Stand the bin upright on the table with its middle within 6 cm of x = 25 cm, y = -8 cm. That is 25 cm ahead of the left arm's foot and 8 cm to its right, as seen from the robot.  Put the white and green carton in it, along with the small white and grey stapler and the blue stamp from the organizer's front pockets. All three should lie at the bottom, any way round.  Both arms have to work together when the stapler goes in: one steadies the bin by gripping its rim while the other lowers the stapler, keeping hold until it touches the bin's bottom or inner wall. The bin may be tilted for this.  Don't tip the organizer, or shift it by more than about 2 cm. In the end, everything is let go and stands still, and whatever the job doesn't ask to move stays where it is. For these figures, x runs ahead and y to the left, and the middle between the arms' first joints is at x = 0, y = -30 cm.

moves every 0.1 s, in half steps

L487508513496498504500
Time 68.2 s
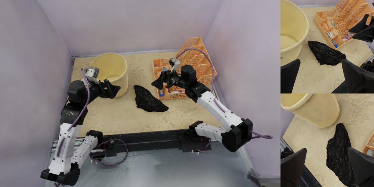C560 R522682373424533556564549558088 L462662354555525580582465455089

L476516524493496510500
L443526559486484517461
L418528584480476523461
L399522603481470526473
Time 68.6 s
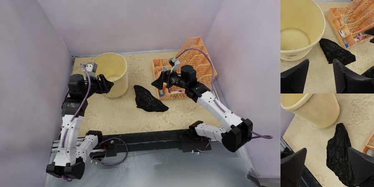C560 R522682373424533556564549558088 L453668364543538582589467468051

L392518607479468527500
L392520605479468527500
L385516603481466529500
L385516600481464529500
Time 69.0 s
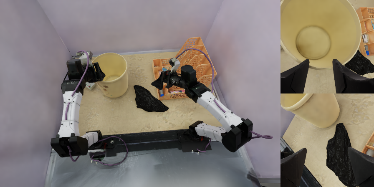C560 R522682373424533556564549558088 L437676382524556579596474489050

L385512600481464529500
L396508595483468526500
L406508587483472523500
L430498563490480516500
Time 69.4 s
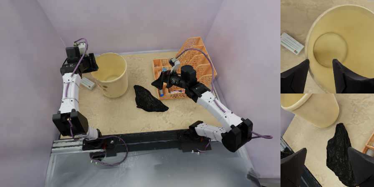C560 R522682373424533556564549558088 L424679398507565575599484505050

L450494543494486511500
L466494517497492509500
L480484506503496506500
L487476502504498504500
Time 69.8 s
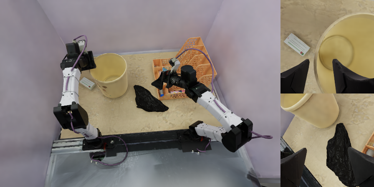C560 R522682373424533556564549558088 L420682402502569573599487509050

L487476502506498503500
L489476503506498503500
L489476503506498503500
L492478503506498503500
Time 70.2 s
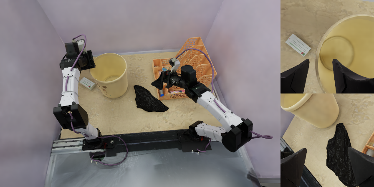C560 R522682373424533556564549558088 L419680402501568574599488510050

L496486501
L497496500
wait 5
L497504503504500501500
L494510509507502501500
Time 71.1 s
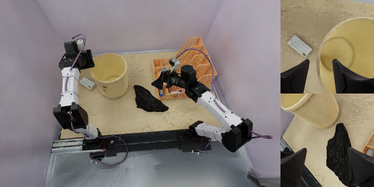C560 R522682373424533556564549558088 L418679402500567574599489510050

L492532511509500503485
L492550514508500500485
L496558516506502500489
L497552517506502500500
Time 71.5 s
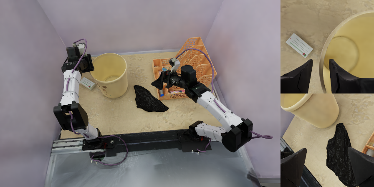C560 R522682373424533556564549558088 L417688403499568573599489511035

L502536513506502500500
L504532507503502500500
L504520504
L504510504
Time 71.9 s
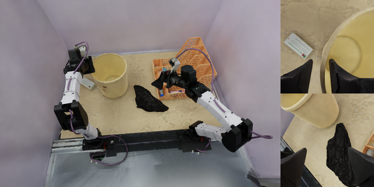C560 R522682373424533556564549558088 L416692403499568573599489511035

L504504504
L504504504
L504506504
L504504501
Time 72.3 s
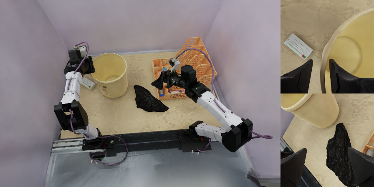C560 R522682373424533556564549558088 L416693403499568574599489511035

L504502501
L504498501
L504496501
L506496500
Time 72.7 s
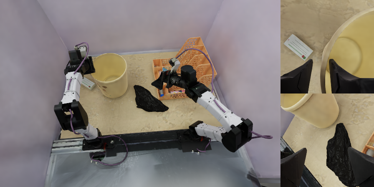C560 R522682373424533556564549558088 L416693404499567574599489511035

L504498499
L504498499
hold
hold
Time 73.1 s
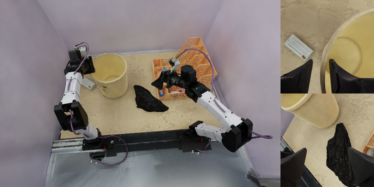C560 R522682373424533556564549558088 L416693404499567574599489511035

hold
hold
L501502499499500499464
L501502499499500499464
L499502499499500499478
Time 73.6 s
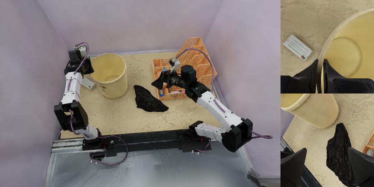C560 R522682373424533556564549558088 L417693404500567574599489510011

L499502499500500500490
L499502499500500500490
L501502499500500500490
R513520507493508487500 L503498489496500499490
R524540512487514473500 L504494479490500499490
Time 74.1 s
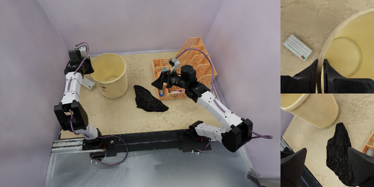C560 R522683373425535556566549557088 L417693404500567574599489510011

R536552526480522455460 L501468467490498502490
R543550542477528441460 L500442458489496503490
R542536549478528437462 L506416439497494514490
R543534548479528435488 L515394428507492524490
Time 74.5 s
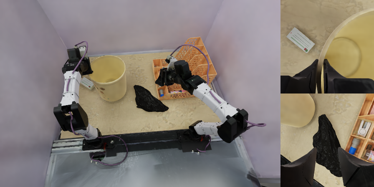C560 R526690380444559559583537541043 L416689397497572569599494511011

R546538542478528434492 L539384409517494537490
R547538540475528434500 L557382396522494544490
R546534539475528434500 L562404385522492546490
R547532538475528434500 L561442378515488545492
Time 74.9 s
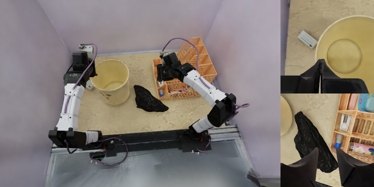C560 R530696388472578556595515527039 L429669382488558580599511506000

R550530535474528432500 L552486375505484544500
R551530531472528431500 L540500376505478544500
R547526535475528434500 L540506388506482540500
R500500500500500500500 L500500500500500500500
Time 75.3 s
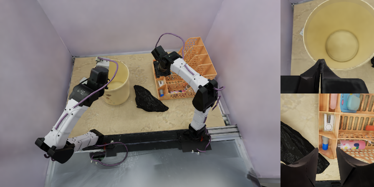C560 R533702397501588547598490516039 L445666364486552584596527500000

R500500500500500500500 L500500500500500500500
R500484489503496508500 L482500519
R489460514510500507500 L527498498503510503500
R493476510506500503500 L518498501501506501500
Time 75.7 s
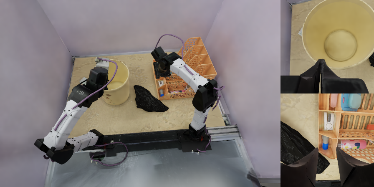C560 R533703395500588547598492516039 L444666364487552584597525500000

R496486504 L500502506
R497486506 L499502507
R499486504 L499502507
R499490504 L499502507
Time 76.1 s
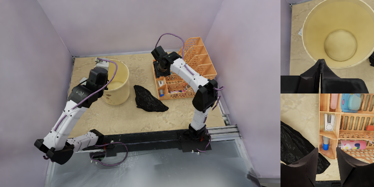C560 R532701396499588548598493516039 L444666364487552584597525500000

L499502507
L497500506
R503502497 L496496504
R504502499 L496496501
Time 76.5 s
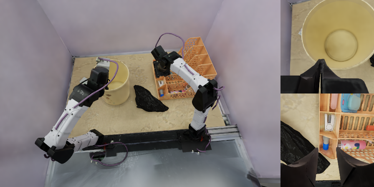C560 R533701396499588548598492516039 L444667365486553584597526500000

L497496500
hold
hold
hold
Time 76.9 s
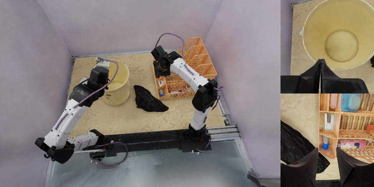C560 R533701396499588547598492516039 L444667365485552584597526501000

hold
L509504514497510489540
L514510528493520476540
L489520557488520461540
L468528578484518451510
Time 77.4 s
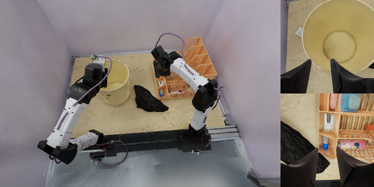C560 R533701396500588547598492516039 L439669369490556582599516502044

L442532594484510448506
L433526603488508446500
L446526598497506458500
L456526588505504469500
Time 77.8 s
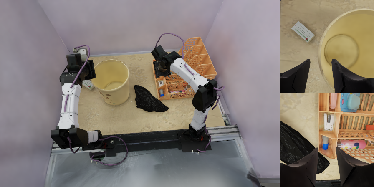C560 R533701396500588547598492516039 L422678384494567574599495512046

L484540565510508481500
L499550550510508490500
L505566530506508494489
L509568520501506496489
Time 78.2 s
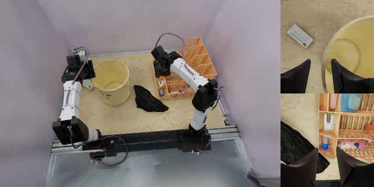C560 R533701396500588547598492516039 L420687390497566575599491511040

L510552513500506494492
L510540507497506494500
L511522506500506494500
L511514503500506494500
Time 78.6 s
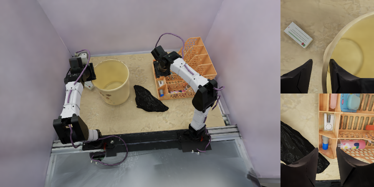C560 R533701396500588547598492516039 L419692390497567574599491511036

L511510503500506494500
L510508501500506494500
L511508500500506494500
L511508500500506494500
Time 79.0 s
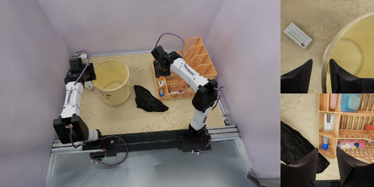C560 R533701396500588547598492516039 L420693391498567575599491511036

L510508498499506496500
L507506499
L503504500
hold
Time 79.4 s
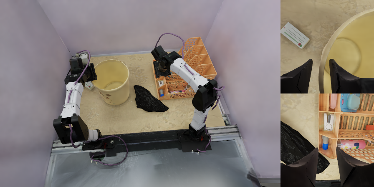C560 R533701396500588547598492516039 L421693391501567574599489508036

hold
hold
hold
hold
L499500499500498500464
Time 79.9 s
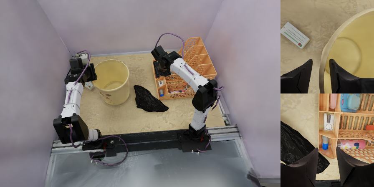C560 R533701396500588547598492516039 L421694391501567574599489508030

L499500499500500500464
L500500500500500500477
L497500500499498501491
L496500499499498501491
L496500499499498501491
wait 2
R507506501499504493500 L499498493
R516510501496506484500 L501496487494500500491
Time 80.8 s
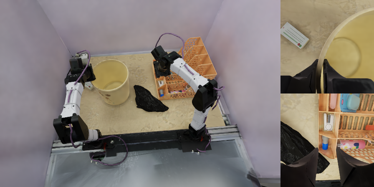C560 R533701396500588548598491516039 L421694391502567574599488508010

R521520510491512475500 L498480479493498501491
R523534514485514463500 L495464473490498502491
R517546520484516462500 L498442462494494509491
R512550520484516465500 L504424456500494514491
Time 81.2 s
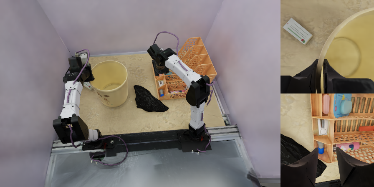C560 R534704402514588545597479511039 L419692387498571570599492511010

R504552516488512475500 L523412445509494525491
R499550513494510483500 L542398432516496535491
R500550500496506490500 L558394420522498538491
R499550496497504494500 L557394416523496539491
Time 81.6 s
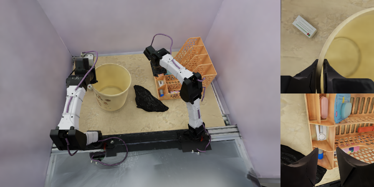C560 R534711405521588542596472509039 L427683378488569572599510508010

R501546490497502494500 L550402415527492538491
R505546483493502493500 L546412416527488535491
R505532483494502494500 L547420415530488532491
R503522486496502496500 L548426413533488529491
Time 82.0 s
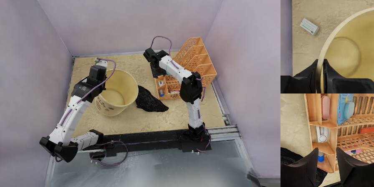C560 R534715405522588541595472509039 L439675365480560577595531501010

R503518486496502496500 L549436424533492521491
R504516484496502496500 L546444436531494511491
R504516484494502494500 L529460459527494501491
R504516484494502494500 L521474476524494495491
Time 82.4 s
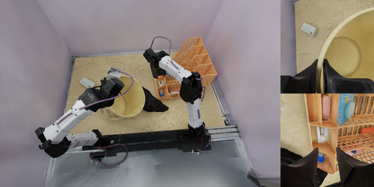C560 R534715405522588541595472509039 L451672355481553583591540495010

R503514486496502496500 L507488490518492493491
R504512487496502496500 L500500497515492493491
R506508491 L494502497514492494491
R504502496 L493502499511492494491
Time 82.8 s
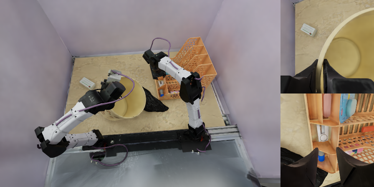C560 R534716404524588540595471509039 L451673354482550584592539497010

R506502497 L497502500508494497491
R503502497 L500500503508492497491
R503502497 L500500503508494497491
L501500504507494499491
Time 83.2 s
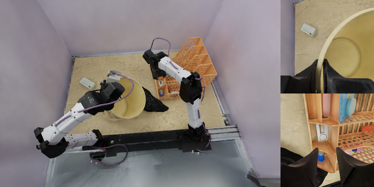C560 R534717403524588540595470509039 L451673353482550585592539497010

L500500503507494499491
L501502504507494499491
L500500503508492497491
L499498504507492499491
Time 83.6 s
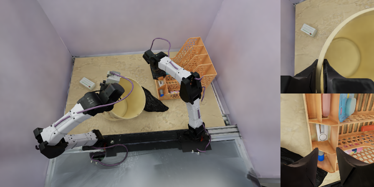C560 R534717403524589540595470509039 L451673353482549585592539498010

L500496506506494497491
L500498506504494499491
L500498506
L500498503
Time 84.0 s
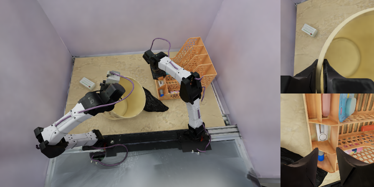C560 R534717403524589540595470509039 L450673353480548586592538501010

L500498503
hold
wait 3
R499512504
R497522509500502503500
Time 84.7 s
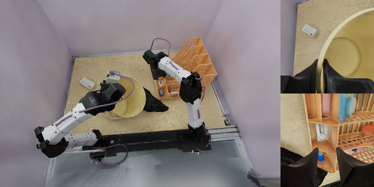C560 R534717403525589539595470509039 L451673354479547586592538502010

R502548510497502503500
R503568514496504504500
R504576516496504504500
R504574518497504506500
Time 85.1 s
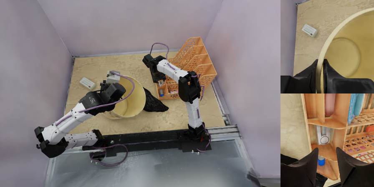C560 R535727402528589535594467510039 L451673354479547586592538502010

R503558520499504507500
R502546518502502510500
R497536517502500510500
R497532511501500507500
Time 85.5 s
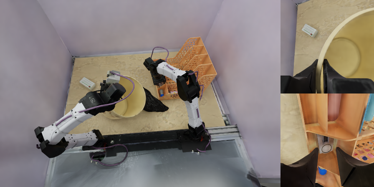C560 R537734402528590534594467509038 L451673354479547586592538502010

R496524513501500507500
R497524511501500507500
R500520508
R501516507499500504500
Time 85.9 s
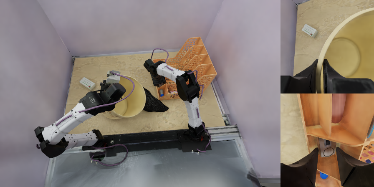C560 R537737402528590534594467509038 L451673354479547586592538502010

R499508510
R499506510
R499506510
R499506510
R499506510
R499506510
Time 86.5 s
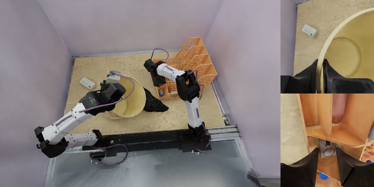C560 R537738402527590533594468509038 L451673354479547586592538502010

R499504510
R499504507
R499502507
R499502507
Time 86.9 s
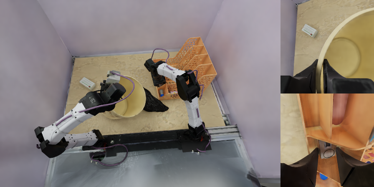C560 R537738402526591533595469510037 L451673354479547586592538502010

R499500507
R499500507
R499500507
R499500507
R497500506
R499500507
R499500507
R499500507
R499500507
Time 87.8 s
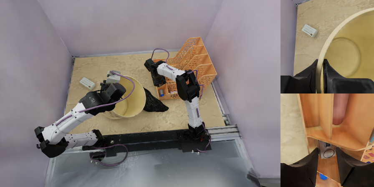C560 R537738402526591532595469510037 L451673354479547586592538502010

R499500507503500503463
R497500506503500503463
R499500504501500501465
R499500499500500500465
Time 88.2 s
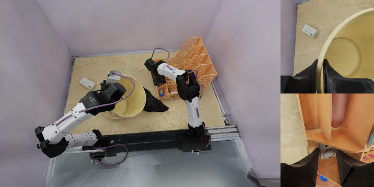C560 R537738403526591533595470509036 L451673354479547586592538501010

R500500497500500500465
R500494492499500499490
R501488487497502497490
R497474486496502496490
R494460483496502496490
R491444480494502494490
R487430479
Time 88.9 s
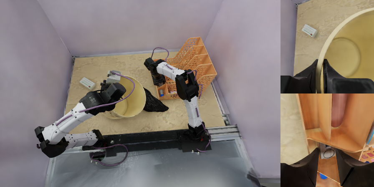C560 R537737403527591531594469509036 L451673354479547586592538501010

R480410478496498499490
R474400478497494500490
R463370466502482510490
R454346455506470520490
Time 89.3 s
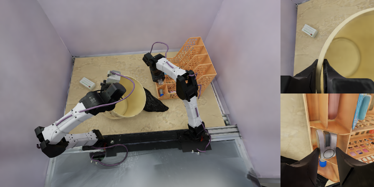C560 R534727404525592531595470511036 L451673354479547586592538501010

R453314440510460530490
R455274426516452538490
R452258417523450545490
R448266407525450546490
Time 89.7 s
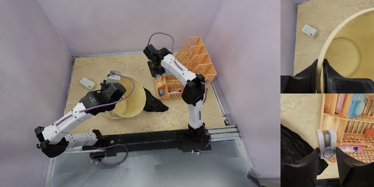C560 R526701400502590543596485525036 L451673354479547586592538501010

R439306390523450545490
R429340378523452542490
R421376358522452541490
R415394347525454544490
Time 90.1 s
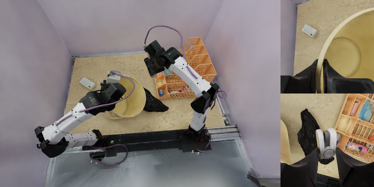C560 R516681385476582551590499544036 L451673354479547586592538501010

R410412334523454545490
R406420333525456549490
R402432346523460551490
R402444360520464551490
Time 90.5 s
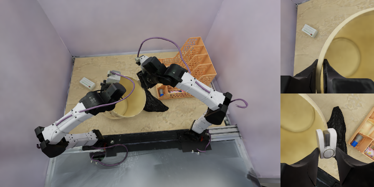C560 R501675361450571549575508565036 L451673354479547586592538501010

R403468399519472546490
R404490429517480542490
R409524470513488535490
R411544494512494531490
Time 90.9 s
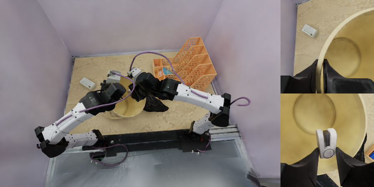C560 R488682351437563546566512574036 L451673354479547586592538501010

R411560511509496528490
R407578515506498523490
R411588514504498516490
R415586512503498514490
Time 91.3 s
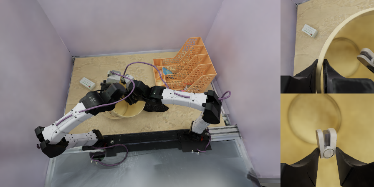C560 R477701355436561546566513574036 L451673354479547586592538501010

R418572512503498514490
R421562512503498514490
R429556509503498511490
R438556506501498507490
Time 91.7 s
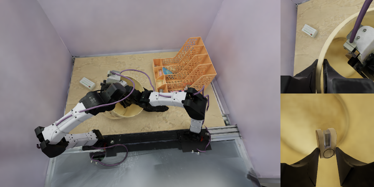C560 R467720359437563545566512574036 L451673354479547586592538501010

R449540503501498507490
R455524501501498507490
R462502499503498508490
R465488496502498510490
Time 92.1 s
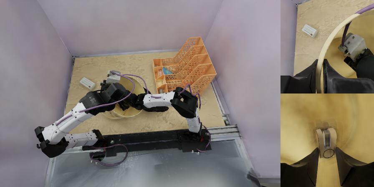C560 R465732359440567544566510574036 L451673354479547586592538502010

R469482495502498510490
R473490493501498507490
R476490490501498507490
R480490489501498507490
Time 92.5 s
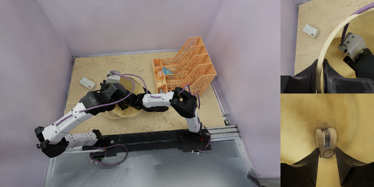C560 R464731360440566545567510574035 L450673354478547586592539502010

R481490490500498506490
R481490490500498506490
R483490489500498506490
R481490487500498506490
R481490487500498506490
R483490489500498506490
R483490492500498506490
R483490492500498506490
R483490492500498506490
R484490490500498506490
R484490490500498506490
R483492492500498506490
R480494492500498506490
R480494492500498506490
R480496492500498506490
R483496492500498506516
R484496490500498506516
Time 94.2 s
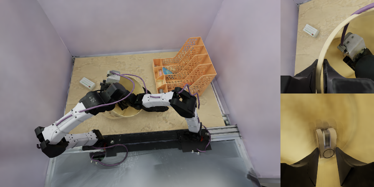C560 R463732360440566545567510574042 L450673354478547586592539503010

R484496490500498506515
R489488489
R494478489
R494478489
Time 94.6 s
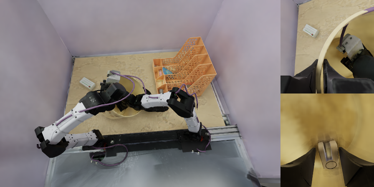C560 R462734360439566545566511574050 L450673354478547586592539502010

R494478492
R503470491
R514464491500498500500
R534440485
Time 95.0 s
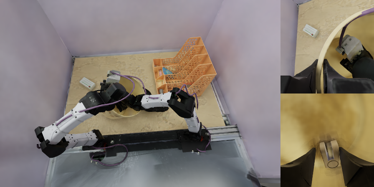C560 R461732359438565545566511574050 L450673354478547586592539502010

R555420478
R579398471
R599392462497498492500
R614394458494498486500
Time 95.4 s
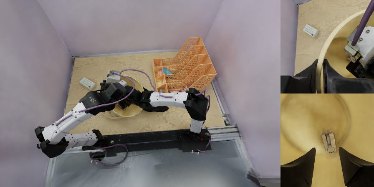C560 R469712356435560546565514575050 L450673354478547586592539502010

R621402453493498482500
R628410452491500477500
R628406452490500476500
R628406466490506473483
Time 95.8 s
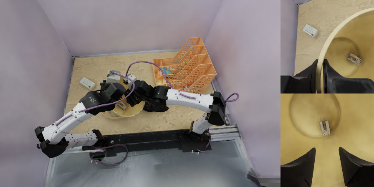C560 R484692351436562545565513574048 L450673354478547586592539502010

R631412480488512472483
R640448511485526463487
R649482539484538454500
R656520577481554445500
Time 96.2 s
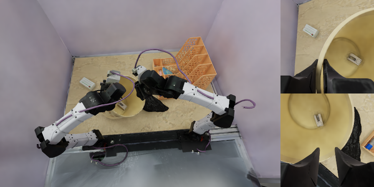C560 R499676352445568548573511567033 L450673354478547586592539502010

R657542600478562439500
R640572609478564439500
R629590606478562442500
R614606595480556449500
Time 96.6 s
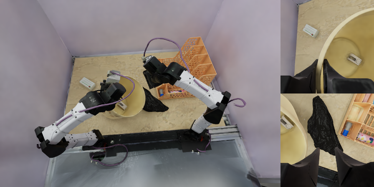C560 R516683369477581554591498541033 L450673354478547586592539502010

R601608588484552456500
R589622578487548462500
R583644567485544463500
R577656550483538463500
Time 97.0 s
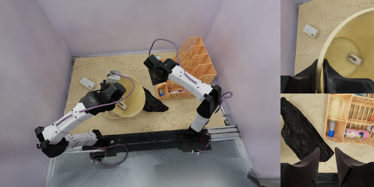C560 R527698381502586551597486520033 L450673354478547586592539502010

R571650542483534463500
R560616528484524470500
R553586515487518476500
R544554504490512482500
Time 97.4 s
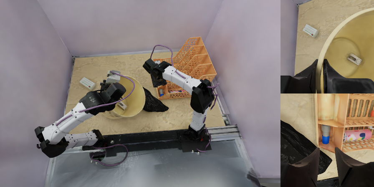C560 R531713386515588545597478511033 L450673354478547586592539502010

R538534498493508485500
R535530495493506485500
R535530493493506485500
R535530493491506483500
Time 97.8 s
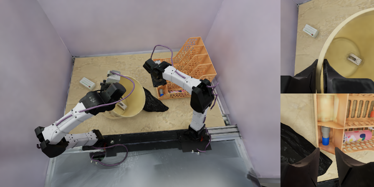C560 R532714386516588545597477510033 L450673354478547586592539502010

R537530491491506483500
R532526493491504486500
R525518491493502487500
R517508491496500493500
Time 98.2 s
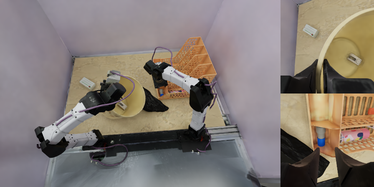C560 R535717386522588542596472509033 L450673354478547586592539502010

R508500494
R503500494
R500496497
R499496499
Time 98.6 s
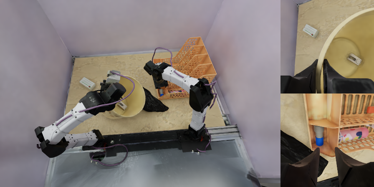C560 R536718385523588541595471509033 L450673354478547586592539502010

R497496500
R497496500
R497496500
R497496500
R497496500
R499496501
R499496501
R492506509503500503500
R487516516506502506500
R485542521507502507500
R486566526507504507500
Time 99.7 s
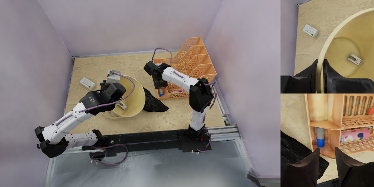C560 R536720386522588542596472509033 L450673354478547586592539502010

R490580521504504504500
R493582521
R496574518503502503500
R499564516501502501500
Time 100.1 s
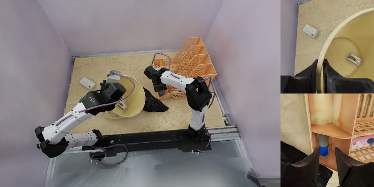C560 R536731386523588542595471508033 L450673354478547586592539502010

R500552517
R503546514
R507540510
R509536508499502501500
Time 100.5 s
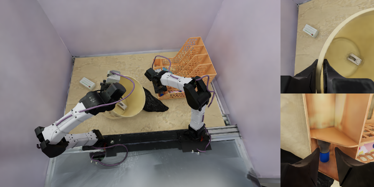C560 R537736386523588542595471508033 L450673354478547586592539502010

R506528508
R504524507497502500500
R503522503
R501522501
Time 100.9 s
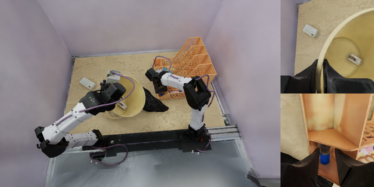C560 R538737387523588542595471508033 L450673354478547586592539502010

R501520501
R501518501
R501518501
R501518501
R500516503
R499512501
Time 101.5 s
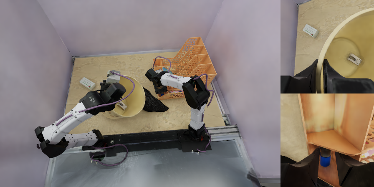C560 R539738387524588541595470508033 L450673354478547586592539502010

R497506500
R496500499
R496500499
R496500499
R496500499
R496500499
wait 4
R497500500501500501468
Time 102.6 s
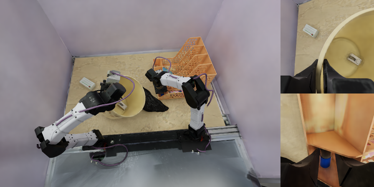C560 R539739387524588541595471508031 L450673354478547586592539502010

R497500500501500501468
R499498499501500501472
R499498499501500501473
R500498500501500501473
R501492496499500499490
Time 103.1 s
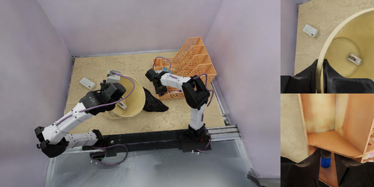C560 R538739387524588541595471508028 L450673354478547586592539502010

R504486493497502497490
R501472490
R500458489496502496490
R496442490494502494490
R490428493496504496490
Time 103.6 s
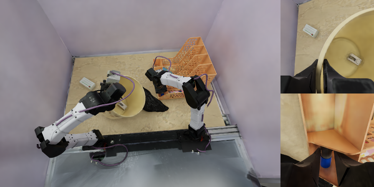C560 R538737387524589539595471507028 L450673354478547586592539502010

R474414489496500499490
R460410481496496499490
R450380465497482511490
R449354453499472521490
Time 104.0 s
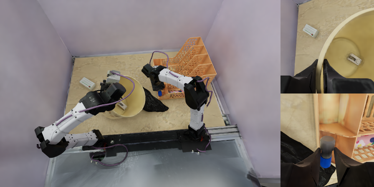C560 R531726385519590538596475512028 L450673354478547586592539502010

R453324440502464533490
R454294438508460541490
R443290436515458548490
R437306427516456549490
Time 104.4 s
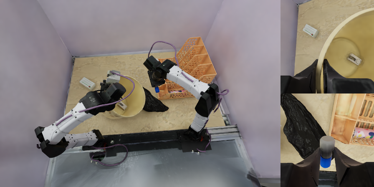C560 R522699378490589544596497527028 L450673354478547586592539502010

R425336413518454551490
R413354406518452554490
R400370394520452559490
R384374390525452566490
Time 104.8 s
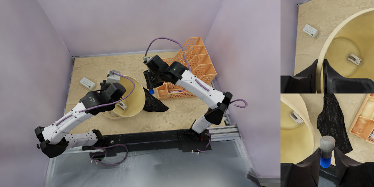C560 R509680362458580544585517549028 L450673354478547586592539502010

R380398391525454566490
R381422398522458563490
R383462431519468555490
R384488459516476549490
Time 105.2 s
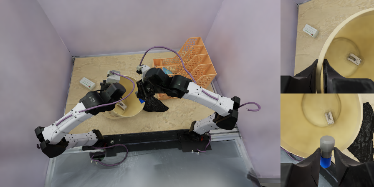C560 R494676346432564537566531569028 L450673354478547586592539502010

R388522494515486539490
R388542517512492534490
R389560528510496527490
R384578530507498521490
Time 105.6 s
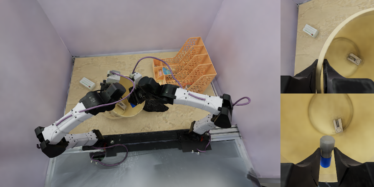C560 R482690346426558534560534572028 L450673354478547586592539502010

R387580524504498518490
R386572520502498518490
R387560515502498518490
R387558510500498517490
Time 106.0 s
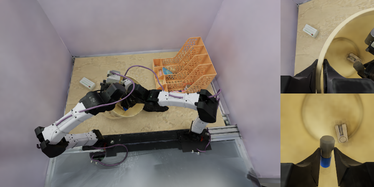C560 R469709349426559532559535572028 L450673354478547586592539502010

R398556504500498514490
R402548503499498513490
R412522504500498514490
R415500507500500517490
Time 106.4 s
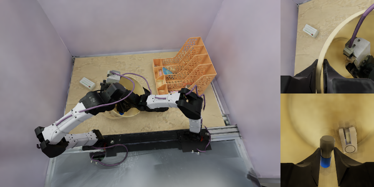C560 R461726348428563529560535572028 L450673354478547586592539502010

R431488505502500516490
R442490502503500514490
R455488501503500511490
R460486500502500510490
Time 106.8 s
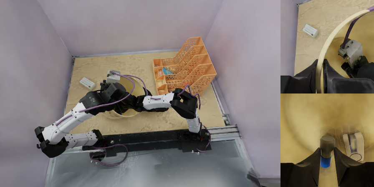C560 R457730348428564528560536572028 L450673354478547586592539502010

R465476502503500511490
R465470505504500513490
R465466505504500513490
R465468505504500513490
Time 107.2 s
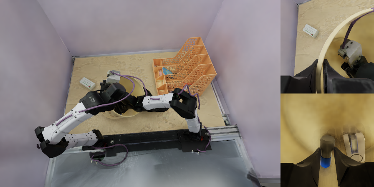C560 R457731348428564528560536571028 L450673354478547586592539502010

R466468503503500511490
R466468503503500511490
R469470503504500510490
R479478502503500508490
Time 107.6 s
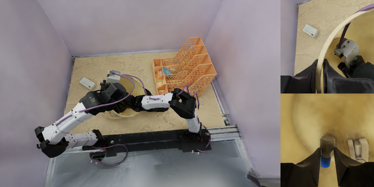C560 R453727348425560528558538572028 L450673354478547586592539502010

R492492503
R500500503
R503504503
R504504501
R504504501
R504504501
R504504501
R503504500
R504504501
R504504501
R503504500
R503504500500500497514
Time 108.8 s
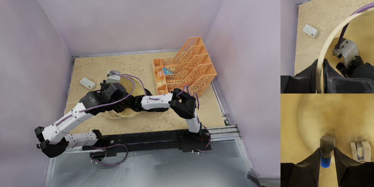C560 R452726348424559528557539572028 L450673354478547586592539502010

R503504500500500497513
R503504500500500497512
R503504500
R503504500
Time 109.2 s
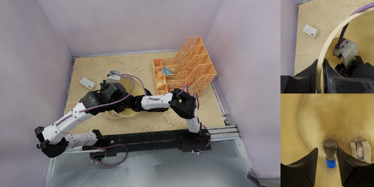C560 R452726348424559528557539572040 L450673354478547586592539502010

R503504500
R503504500
R513498501
R523492500501500496500
R548468499503500494500
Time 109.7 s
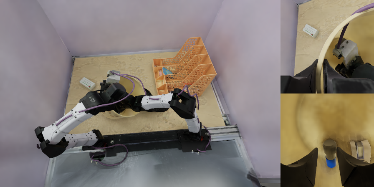C560 R453727348425560528558538572040 L450673354478547586592539502010

R574444496504500493500
R603404492506502491500
R617368494508502494500
R624354496508504494500
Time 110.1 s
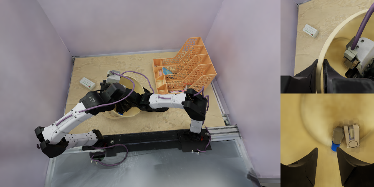C560 R464714345426561528558537573040 L450673354478547586592539502010

R634366494507504490500
R638384484504504484500
R637390477501504482500
R631382477500500486500
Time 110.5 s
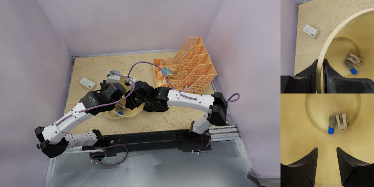C560 R481694343428563530560534572040 L450673354478547586592539502010

R627370482503498491500
R637382491503494497500 L507506504496510493491
R644402493501492499500 L514510511493520485491
R641428501500492500500 L500522523488526475491
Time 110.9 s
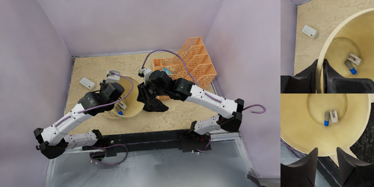C560 R499675344428561533561534572040 L449673355481547586593537500010

R629440506501492501500 L488530533484532462491
R595454509503496503500 L475540537481532456491
R567462509506498506500 L472540537484534454491
R534474500504496504500 L465538539488530458491
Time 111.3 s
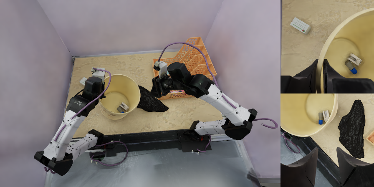C560 R514669348428560535563534570040 L439681359494558581599514497010

R517482494504494504500 L451536536492524462491
R510484490503494503500 L444534532494516469491
R506484491504494504500 L438528532497510475491
R507482493504496504500 L442516533501506484491
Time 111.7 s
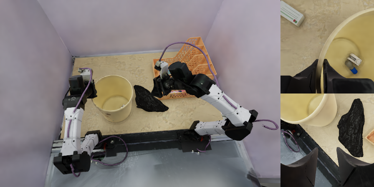C560 R515669348428561534562534570040 L428692362507567574600491498010

R506482494504496504500 L442508530504502490491
R506482494504498504500 L451500522507500499491
R506484497 L451504513503494506491
R504492499 L461498512504494510491
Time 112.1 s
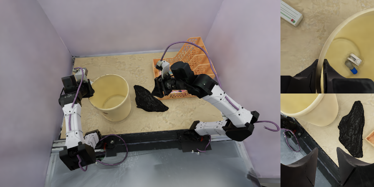C560 R515667347427558535561534572040 L425694364513567573599484497010

L465496513504494513491
R499504501 L466496512504492513491
R499504501 L466496512504492513491
R499504501 L466496512504492513536
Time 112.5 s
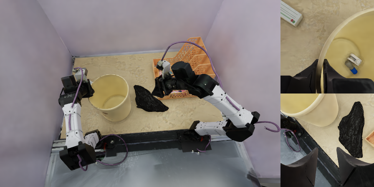C560 R515666347426558535561534572040 L424694364514566573599483496011

R499504501 L466496512504492513536
R499504501 L468496510504492513531
R499504501 L470494507503492514500
R499504501 L477494503502494513500
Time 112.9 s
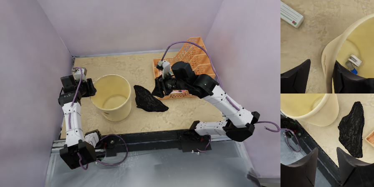C560 R516666347426558535561534572040 L423694365513566574599484497045

R499504501 L479496502502494510500
R499504501 L483494500501494507500
R499504501 L490486490496496504500
R499504501 L498480482489498500500
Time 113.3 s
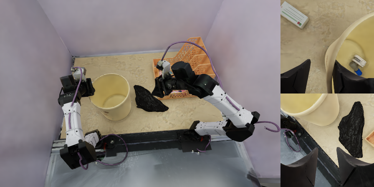C560 R515666347426558535561534572040 L421694366509566574599488499045

L493444485489494497500
L489410489490490496500
L471414519489472492500
L455432543486458492500
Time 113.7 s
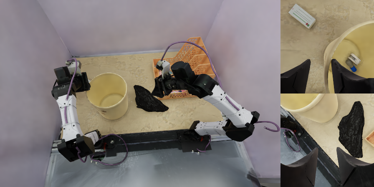C560 R515667347427558535561534572040 L415683368502570571599490508045

L439494571472442483500
L427536589463430481500
L429570593462426479535
L437596584457426478535
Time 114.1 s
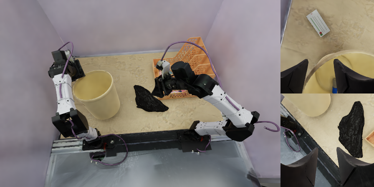C560 R515667347427558535561534572040 L401688385485580558591489539067

L458618566457432478525
L472620563463434478500
L493644544460438472500
L510654538460440469500
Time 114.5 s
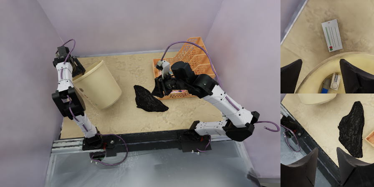C560 R515667347427558535561534572040 L389707397471589535574497567080

L523648534461448468500
L527628529467454471500
L531576525480470478500
L529534519490480485500
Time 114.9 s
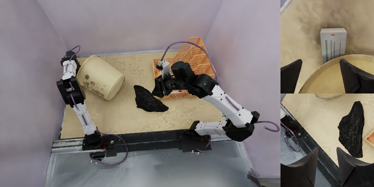C560 R515667347427558535561534572040 L388731402476596514559503581080

L531498508494490489500
L531482502497494492500
L534484494496498490500
L538490487493498490500
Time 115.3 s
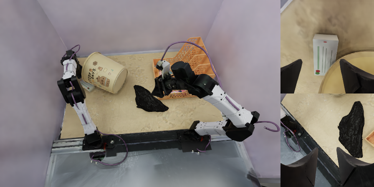C560 R515667347427558535561534572040 L387730405475596515556502583080

L539492485493500490500
L538492487493500490500
L534490491496500490500
L528492491497500492500
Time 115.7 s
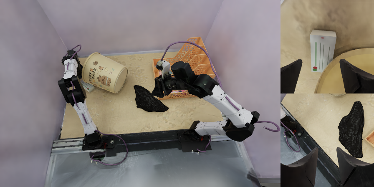C560 R515667347427558535561534572040 L390730404476596513556503583080

L518494493499500493500
L511496494
L506496497
L503496500
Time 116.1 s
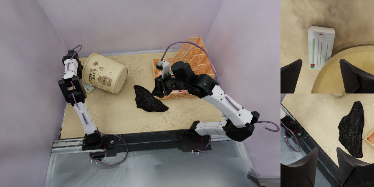C560 R515667347427558535561534572040 L391730403479597511556503583080

L500494500
L499494501
L499494501
L499496501
L497496500
L497496500
L499496501
L499496501
L499496501
L500494511506500497500
L503494523511500494500
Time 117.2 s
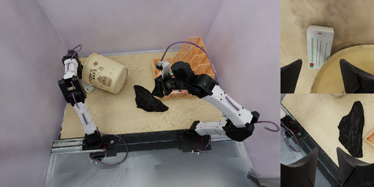C560 R515667347427558535561534572040 L392730403480597512556501583080

L506490545522500488500
L505484564532500484500
L504472588546500478500
L501458605553500474500
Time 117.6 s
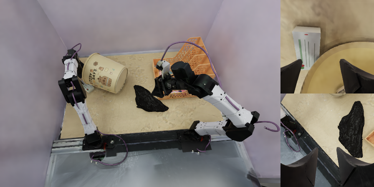C560 R515667347427558535561534572040 L395729410488597523557487581080

L501438616563502470464
L497420623570502465464
L497408620573506462475
L500396615572510461500
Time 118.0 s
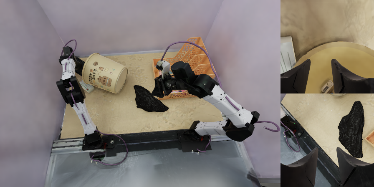C560 R515667347427559535561534572040 L398722423504588548553457573045

L507384605572516461500
L512378593570520460500
L519384575565526460500
L523384559562530460500
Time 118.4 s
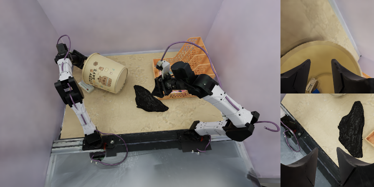C560 R515667347427559535561534572040 L401707434524568569547429553045

L525388544558534461500
L526396531555538461500
L526408514550542463500
L524416504546546464500
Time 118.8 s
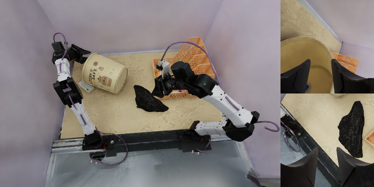C560 R515667347427559535561534572040 L407694438546545576538412528045

L521436493539548466500
L518454484534548468500
L508482483525542471500
L501504482518536476500
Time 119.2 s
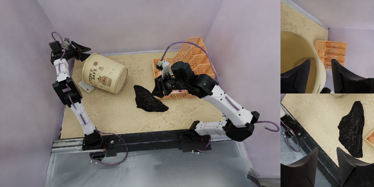C560 R515667347427559535561534572040 L412685436566526570529405509045

L490516490511524483500
L483524497507514487500
L479526504504508493500
L477524506504504496500
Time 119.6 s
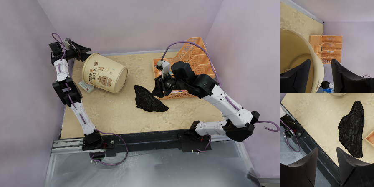C560 R515667347427559535561534572040 L414684434572520566524403504045

L476528507
L476526507
L476526507
L476526507
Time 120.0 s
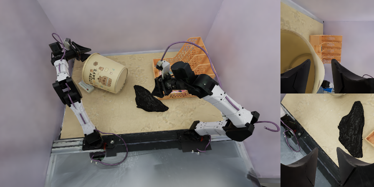C560 R515667347427559535561534572040 L413685435573520566524403503045

L477524506
L484512504
L496496501
L503486500
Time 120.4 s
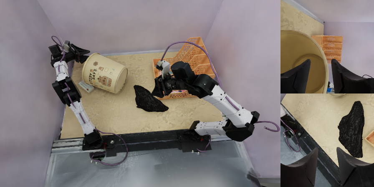C560 R515667347427559535561534572040 L410689435573519566522403504045

L506486500
L504492499
L504494499
L504496499
L504496499
L504496499
L504496499
L503496500
L501496499
L501496499
L501496499
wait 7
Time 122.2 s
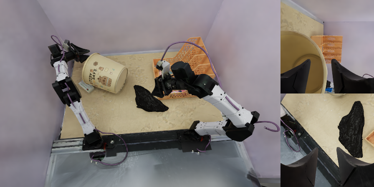C560 R515667347427559535561534572040 L410688435573518566523403502045

hold
hold
hold
L499506501
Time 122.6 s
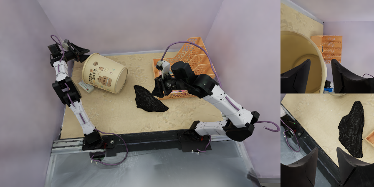C560 R515667347427559535561534572040 L410687435573518566523403502045

L499506501
L503506497499502499500
L507506493499504499500
L515508484501510499500
L522508477501514499500
L531508471503520497493
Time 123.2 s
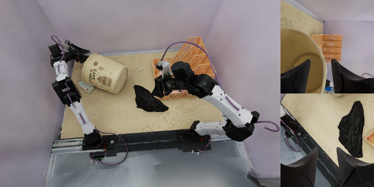C560 R515667347427559535561534572040 L411688434574519565522403503044

L536506468504522499493
L541504467506524497495
L543502467506524497500
L543500467507524496500
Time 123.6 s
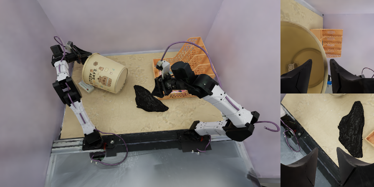C560 R515667347427559535561534572040 L415689431579518559522402501038

L541498467507524496500
L536496471508522497500
L531494474507520499500
L524490484510516498500
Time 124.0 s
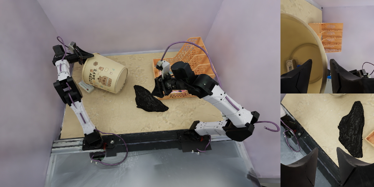C560 R515667347427559535561534572040 L419689427583518554522402499038

L517492491508512497500
L513508496504510496500
L511510497501508496500
L511510497501508496500
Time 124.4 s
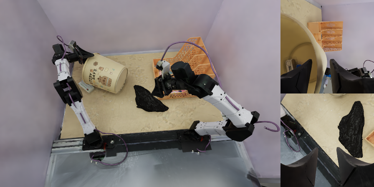C560 R515667347427559535561534572040 L419688427583517553522403497038

L510510498501508496500
L508508500503508494500
L507508501501506496500
L504512501501504496500
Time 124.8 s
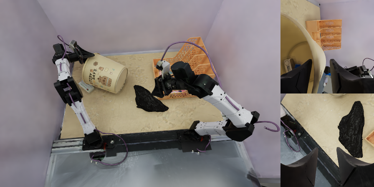C560 R515667347427559535561534572040 L421687426585516551521402495038

L499516504
L496514504
L496516504
L497514503
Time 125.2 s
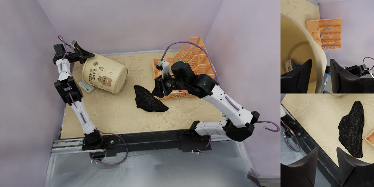C560 R515667347427559535561534572040 L421688427585515550520402494038

L499508501
hold
hold
hold
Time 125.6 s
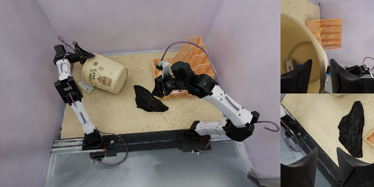C560 R515667347427559535561534572040 L421689427585514550520402494038

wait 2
L499496499
L499496499
hold
L499496499
hold
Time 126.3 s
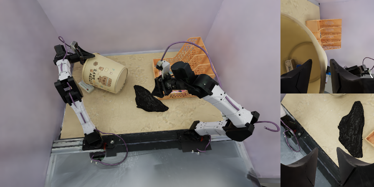C560 R515667347427559535561534572040 L421689427585514550520402495038

L499496499500500500461
L501496499499500501461
L501496499500500500476
L499502501497498503489
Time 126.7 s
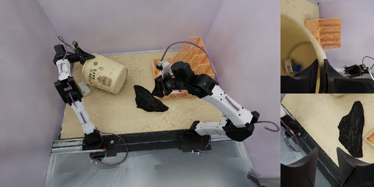C560 R515667347427559535561534572040 L421688426586514549519402494011

L499502501499498501489
L499502501499498501489
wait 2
L501502501500498503490
L503502500500498506490
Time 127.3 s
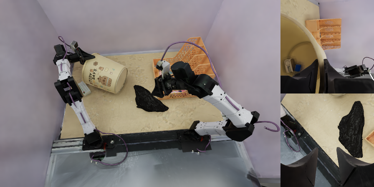C560 R515667347427559535561534572040 L421688426586514550520402495011

L511498497502498510490
L518492493504498516490
L530480487509498520490
L541472484512500525490
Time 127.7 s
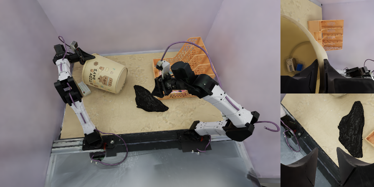C560 R515667347427559535561534572040 L421688426584519551524403496011

L554464480514502528490
L559460480516502530490
L561464478517502531490
L559466477517502531490
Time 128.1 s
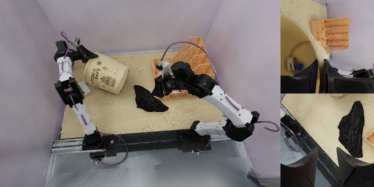C560 R515667347427559535561534572040 L429682423581526552536407492011

L561470478516502530490
L561472478515502531490
L561474478516500532490
L562476477516500532490
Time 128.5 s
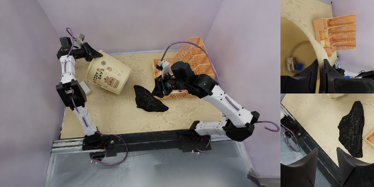C560 R515667347427559535561534572040 L437677419578534553547413486011

L561480475516500532490
L559482477516500532490
L556486477513498532490
L558488475513498532490
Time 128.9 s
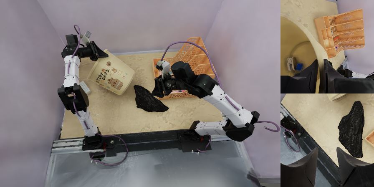C560 R515667347427559535561534572040 L447673415573541555559422480011

L555488472515498534490
L551488468515496534490
L543488464515494534490
L536488460512492534490
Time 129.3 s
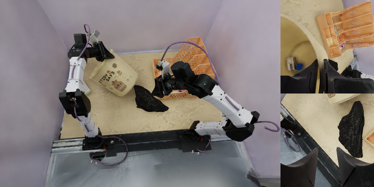C560 R515667347427559535561534572040 L457671410567548557569433475011

L529486456512492534490
L525484454513492532490
L521482447516492532490
L516478443516490532490
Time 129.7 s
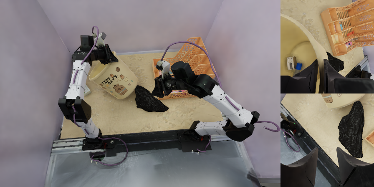C560 R515667347427559535561534572040 L463671402558556559580445474011

L511476440517490531490
L508472441520490531490
L506470445523490528490
L505468446526490528490
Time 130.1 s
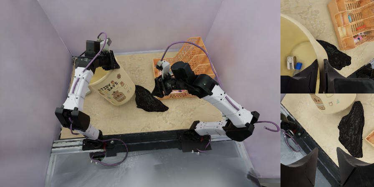C560 R515667347427559535561534572040 L465672391546564561588459476011

L504468450529488528490
L504468456531488528490
L501472462533488526490
L498476465533486526490
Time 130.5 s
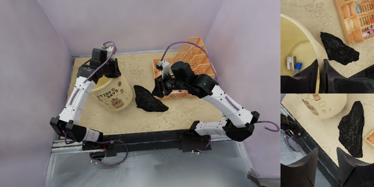C560 R515667347427559535561534572040 L468674379536568564593473476011

L498482470531486525490
L498484473533484526490
L501486479533484524490
L501490482533482524490
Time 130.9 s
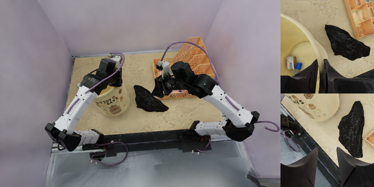C560 R515667347427559535561534572040 L470678369526570567596489474011

L506492489533484521490
L507494493533484521490
L511496500533484518490
L513496504531486514490
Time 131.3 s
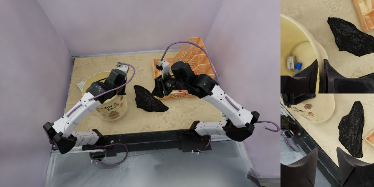C560 R515667347427559535561534572040 L473684361517570570596503473011

L513496510530488510490
L511496514530488507490
L510494518528490502490
L509500520525490503490
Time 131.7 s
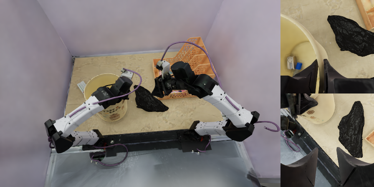C560 R515667347427559535561534572040 L475688359513567573596510473011

L507504521521490501490
L507508518517492503490
L507508515513494501490
L504508513510496501490
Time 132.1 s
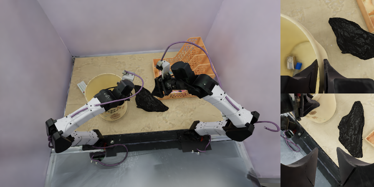C560 R515667347427559535561534572040 L476690360511564576596514475011

L503506511507496501490
L504504510506496500490
L504504510506496500490
L504504510
L504504510
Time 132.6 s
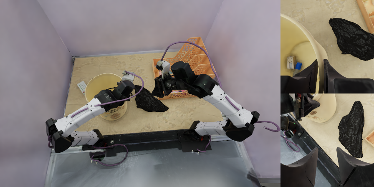C560 R515667347427559535561534572040 L476690360511563577596514475011

L504504510
L503502508
L503502508
L503500506
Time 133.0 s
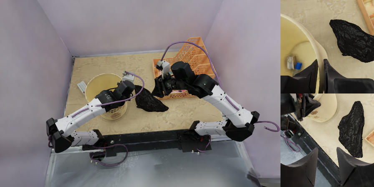C560 R515667347427559535561534572040 L476691360510562578596514477011

L503500506
L501500504
L503500503
hold
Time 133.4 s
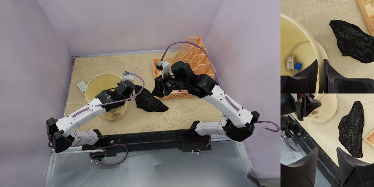C560 R515667347427559535561534572040 L476691361509561579596514477011

hold
hold
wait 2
L500500500499502501531
L500500500499502501531
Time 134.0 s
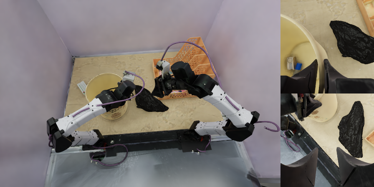C560 R515667347427559535561534572040 L476691361509561579596515478026

L499500499500502500528
L497496497
L497494497
L497492497
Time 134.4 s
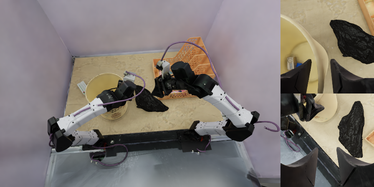C560 R515667347427559535561534572040 L476692361509561578596516477041

L500492497
L500494497
hold
L496496493496500501500
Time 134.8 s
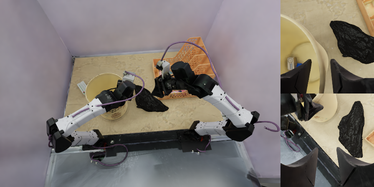C560 R515667347427559535561534572040 L476691361509561579596515477041

L490492487493498504500
L487472482493498507500
L486450478493498507500
L490426476493500504500
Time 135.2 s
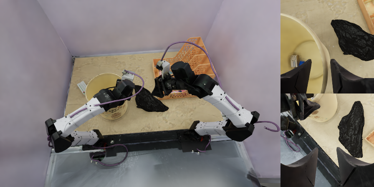C560 R515667347427559535561534572040 L475686359509562578596516476041

L490422476492500506500
L483424483486500506500
L477426486480498503500
L443444503473490496500
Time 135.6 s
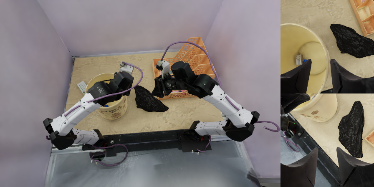C560 R515667347427559535561534572040 L475670359511562577596513475041

L413462518466482489500
L390480530466474489500
L396484530469474489500
L430488523477482492500
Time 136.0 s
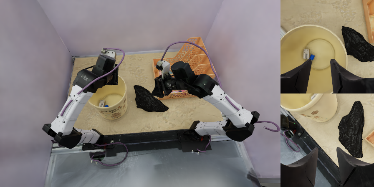C560 R515667347427559535561534572040 L457663366502569572600504494041

L449492520484486496500
L477498506489496497500
L492502500490500499500
L499502496493502499500
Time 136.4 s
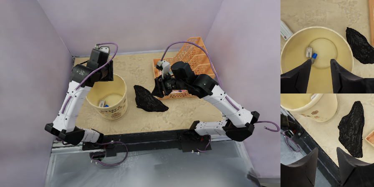C560 R515667347427559535561534572040 L453662368500572569600502498041

L501502496
hold
hold
hold
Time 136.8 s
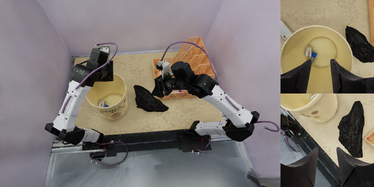C560 R515667347427559535561534572040 L453662368501573568600502497041

hold
hold
hold
hold
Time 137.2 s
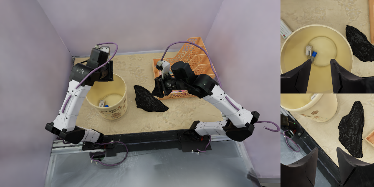C560 R515667347427559535561534572040 L453663367501574568600502497041

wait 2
L487506507496502499500
L473510513491502497500
L428522531484494493500
L399530544479486493500
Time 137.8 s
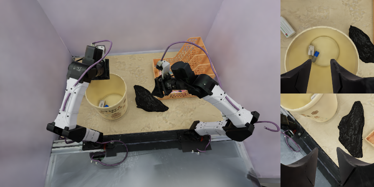C560 R515667347427559535561534572040 L445664371499577564600500503041

L372536554476478490500
L368538558476476490500
L376546558479476490539
L383554557481474490539
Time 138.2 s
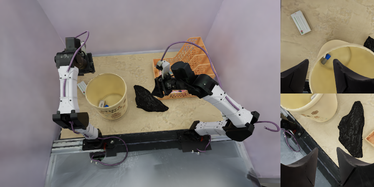C560 R515667347427559535561534572040 L420671381489584553597498523065

L400568554483474492527
L409578553486474492500
L421594552490474493500
L428604553493472493500
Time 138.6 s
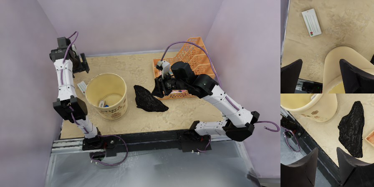C560 R515667347427559535561534572040 L405684387485590542593498538079

L440626545490470493500
L448642542490470493500
L452654535487468493500
L452656529486468495500
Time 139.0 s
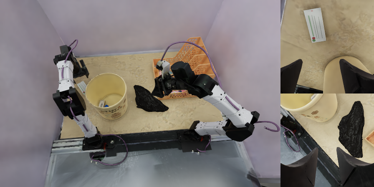C560 R515667347427559535561534572040 L397705391485594531587498549079

L455642526486470495500
L459632519486472495500
L473600507487480496500
L483572497490486499500
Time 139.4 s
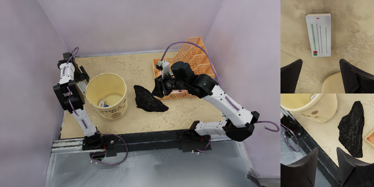C560 R515667347427559535561534572040 L392724393486597521581499558079

L493540496494490500500
L497522494497492500500
L499516493497494500500
L500516492496494501500
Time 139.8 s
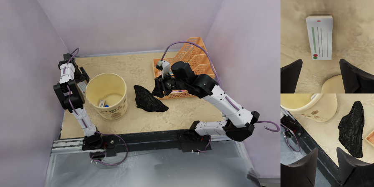C560 R515667347427559535561534572040 L391726393486597520580499559079

L500516492496494501500
L501516490496494501500
L503516491
L501512493
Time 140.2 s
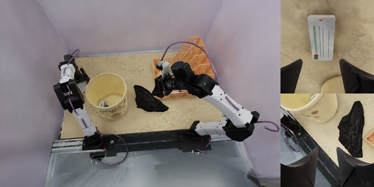C560 R515667347427559535561534572040 L391727392485597518579501561079

L501504499
hold
hold
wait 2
L497514509503502500500
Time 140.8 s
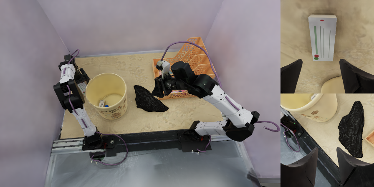C560 R515667347427559535561534572040 L391728392484597518578501562079

L492526517507502501500
L490550516507502501500
L490568513504504501500
L492564509
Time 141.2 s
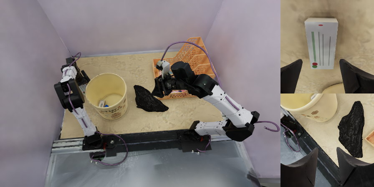C560 R515667347427559535561534572040 L391736392484597518578501562079

L492552509501502499500
L492530506
L493516504501502499500
L494506500
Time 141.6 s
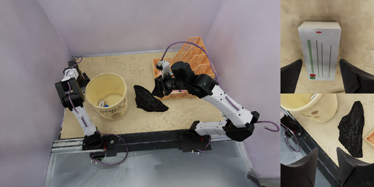C560 R515667347427559535561534572040 L391742393485597518578501562079

L494502500
L494500500
L494500500
L494500500
L494498500
L494498500
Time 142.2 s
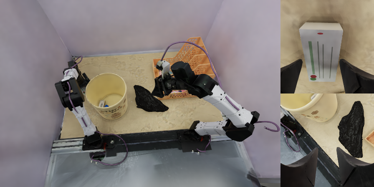C560 R515667347427559535561534572040 L390742392484597517578501562079

hold
hold
L503498503
L503498503
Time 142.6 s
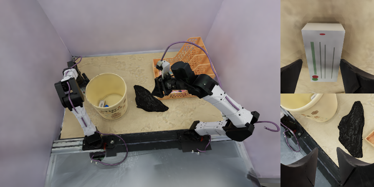C560 R515667347427559535561534572040 L390742392485597517579501562079

L503498503
hold
L500498503501500501460
L501498501501500501460
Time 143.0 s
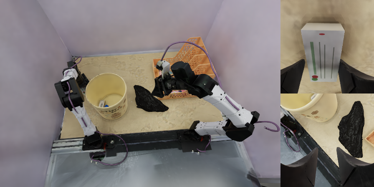C560 R515667347427559535561534572040 L390742392485597518579501561062

L500498503501500501460
L501498501500500500460
L501498499499500501460
L501498499499500501460
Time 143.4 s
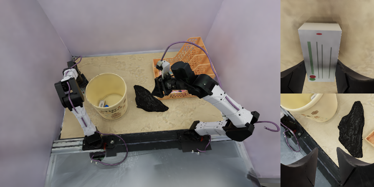C560 R515667347427559535561534572040 L390742392485597518579501561055

L506486489496500499490
L511472477491500497490
L517436472493504496490
L521400470494506497490
L521354470507516499490
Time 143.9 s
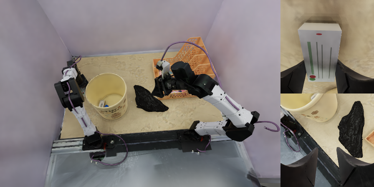C560 R515667347427559535561534572040 L391738389487598514579502561055

L521318473520522503490
L525298466528530502490
L529294459531536502490
L532304450530538501490
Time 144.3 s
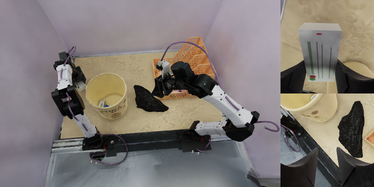C560 R515667347427559535561534572040 L394710387487594530587496550055

L530314443528536500490
L535326439525534500490
L540336439524534498490
L557356436518534498490
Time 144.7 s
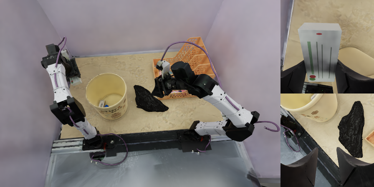C560 R515667347427559535561534572040 L397684382491588546593492535055

L569372433514532497490
L584398428508530494490
L597414430506530494490
L618438428500530494490
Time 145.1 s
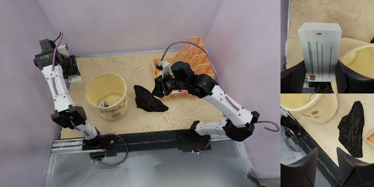C560 R515667347427559535561534572040 L406669374497586551597490523055

L631452429496530493490
L641470428493530493490
L642482429491526492490
L635496439493522493490
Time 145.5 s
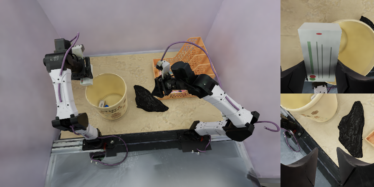C560 R515667347427559535561534572040 L428664366509587549599488503055

L625512446493520493490
L603538461494514494490
L585554476497512494490
L558574495503506494490
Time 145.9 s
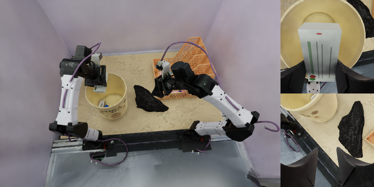C560 R515667347427559535561534572040 L445672358517590540599486490055

L540584511508502494490
L524598518511500494490
L517604522513498496490
L517606525513498496490
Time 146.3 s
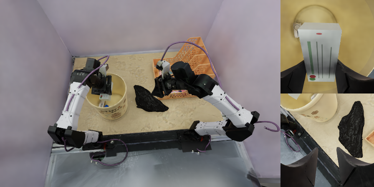C560 R515667347427559535561534572040 L448691356518592536598485489055

L519608527513498496490
L522606527511498494490
L520606525511498494490
L521602524511498494490
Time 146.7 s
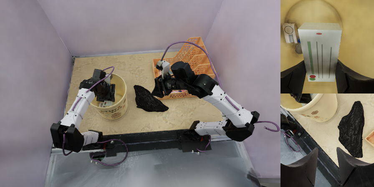C560 R515667347427559535561534572040 L449712355518593533598485490055

L521600524511500494490
L521590521508500494490
L519584518507500496490
L519572515504500496490
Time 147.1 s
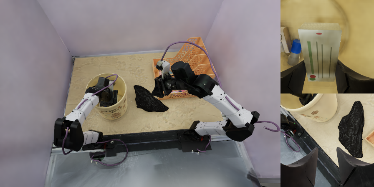C560 R515667347427559535561534572040 L450727354518593531598485489055

L516566510501500496490
L513550507500498497490
L513540504500498497490
L511528500500500497490
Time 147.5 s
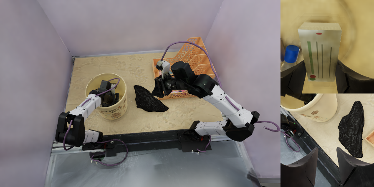C560 R515667347427559535561534572040 L451736354518594529598484489055

L508522497499500499490
L507512499
L507508499
L507506499
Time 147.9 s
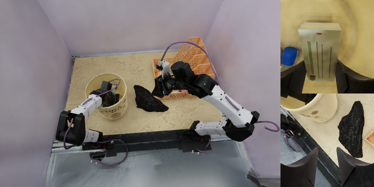C560 R515667347427559535561534572040 L452737354518594529598484489055

L506504497
L506506497
L506506497
L504504499
hold
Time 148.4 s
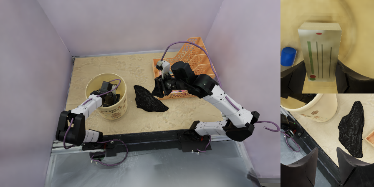C560 R515667347427559535561534572040 L452738353518594529598484489055

hold
hold
hold
L501500496499500499514
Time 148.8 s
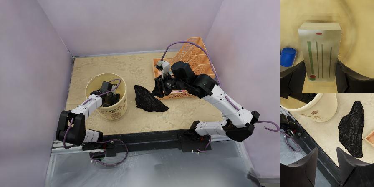C560 R515667347427559535561534572040 L452738354518594529598484490055

L504502493497500500513
L501492487496500501513
L497484480493502501500
L487460476492500503500
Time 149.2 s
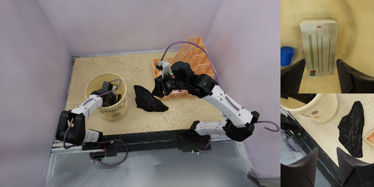C560 R515667347427559535561534572040 L453738352518595527598484490067

L480432475493500504500
L479394482
L479368488
L474358486500500503500
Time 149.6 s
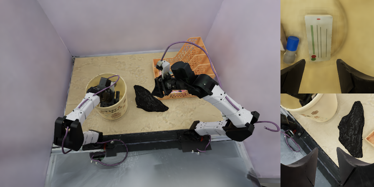C560 R515667347427559535561534572040 L452724352518594529598484490067

L473358479499500504500
L473358473496500504500
L474356469494500506500
L474352472494500506500
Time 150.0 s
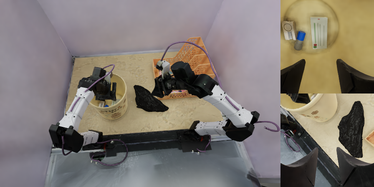C560 R515667347427559535561534572040 L451700354519592534598484490067

L474354475493500504500
L474368481493500504500
L476380485496500504500
L481410490499502504500
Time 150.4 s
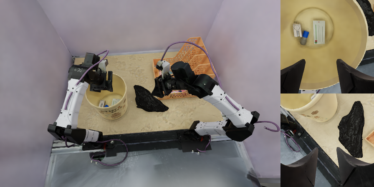C560 R515667347427559535561534572040 L449678357519591538598484490067

L486434497501502501500
L486468492
L486486489
L489492486
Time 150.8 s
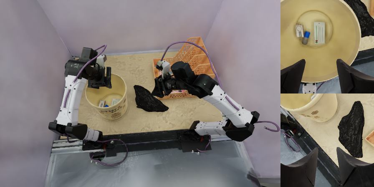C560 R515667347427559535561534572040 L449673358518590539598485490067

L490492487
L491492489
L491490492
L493492493
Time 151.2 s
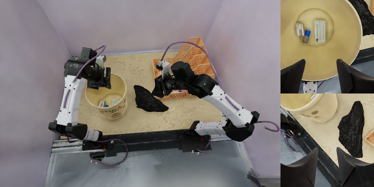C560 R515667347427559535561534572040 L448673357518591538598485490067

L497492494
L499498496
hold
hold
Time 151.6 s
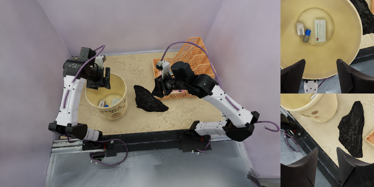C560 R515667347427559535561534572040 L448672356518591537598485489067

hold
hold
hold
hold
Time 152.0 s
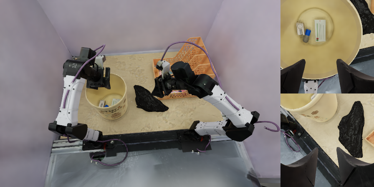C560 R515667347427559535561534572040 L448672356518591537598485489067

hold
hold
hold
hold
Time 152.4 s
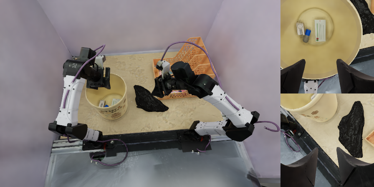C560 R515667347427559535561534572040 L448672356518591537598485489067

hold
hold
hold
hold
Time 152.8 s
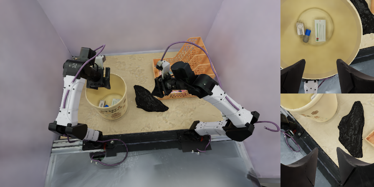C560 R515667347427559535561534572040 L448672356518591537598485489067

done
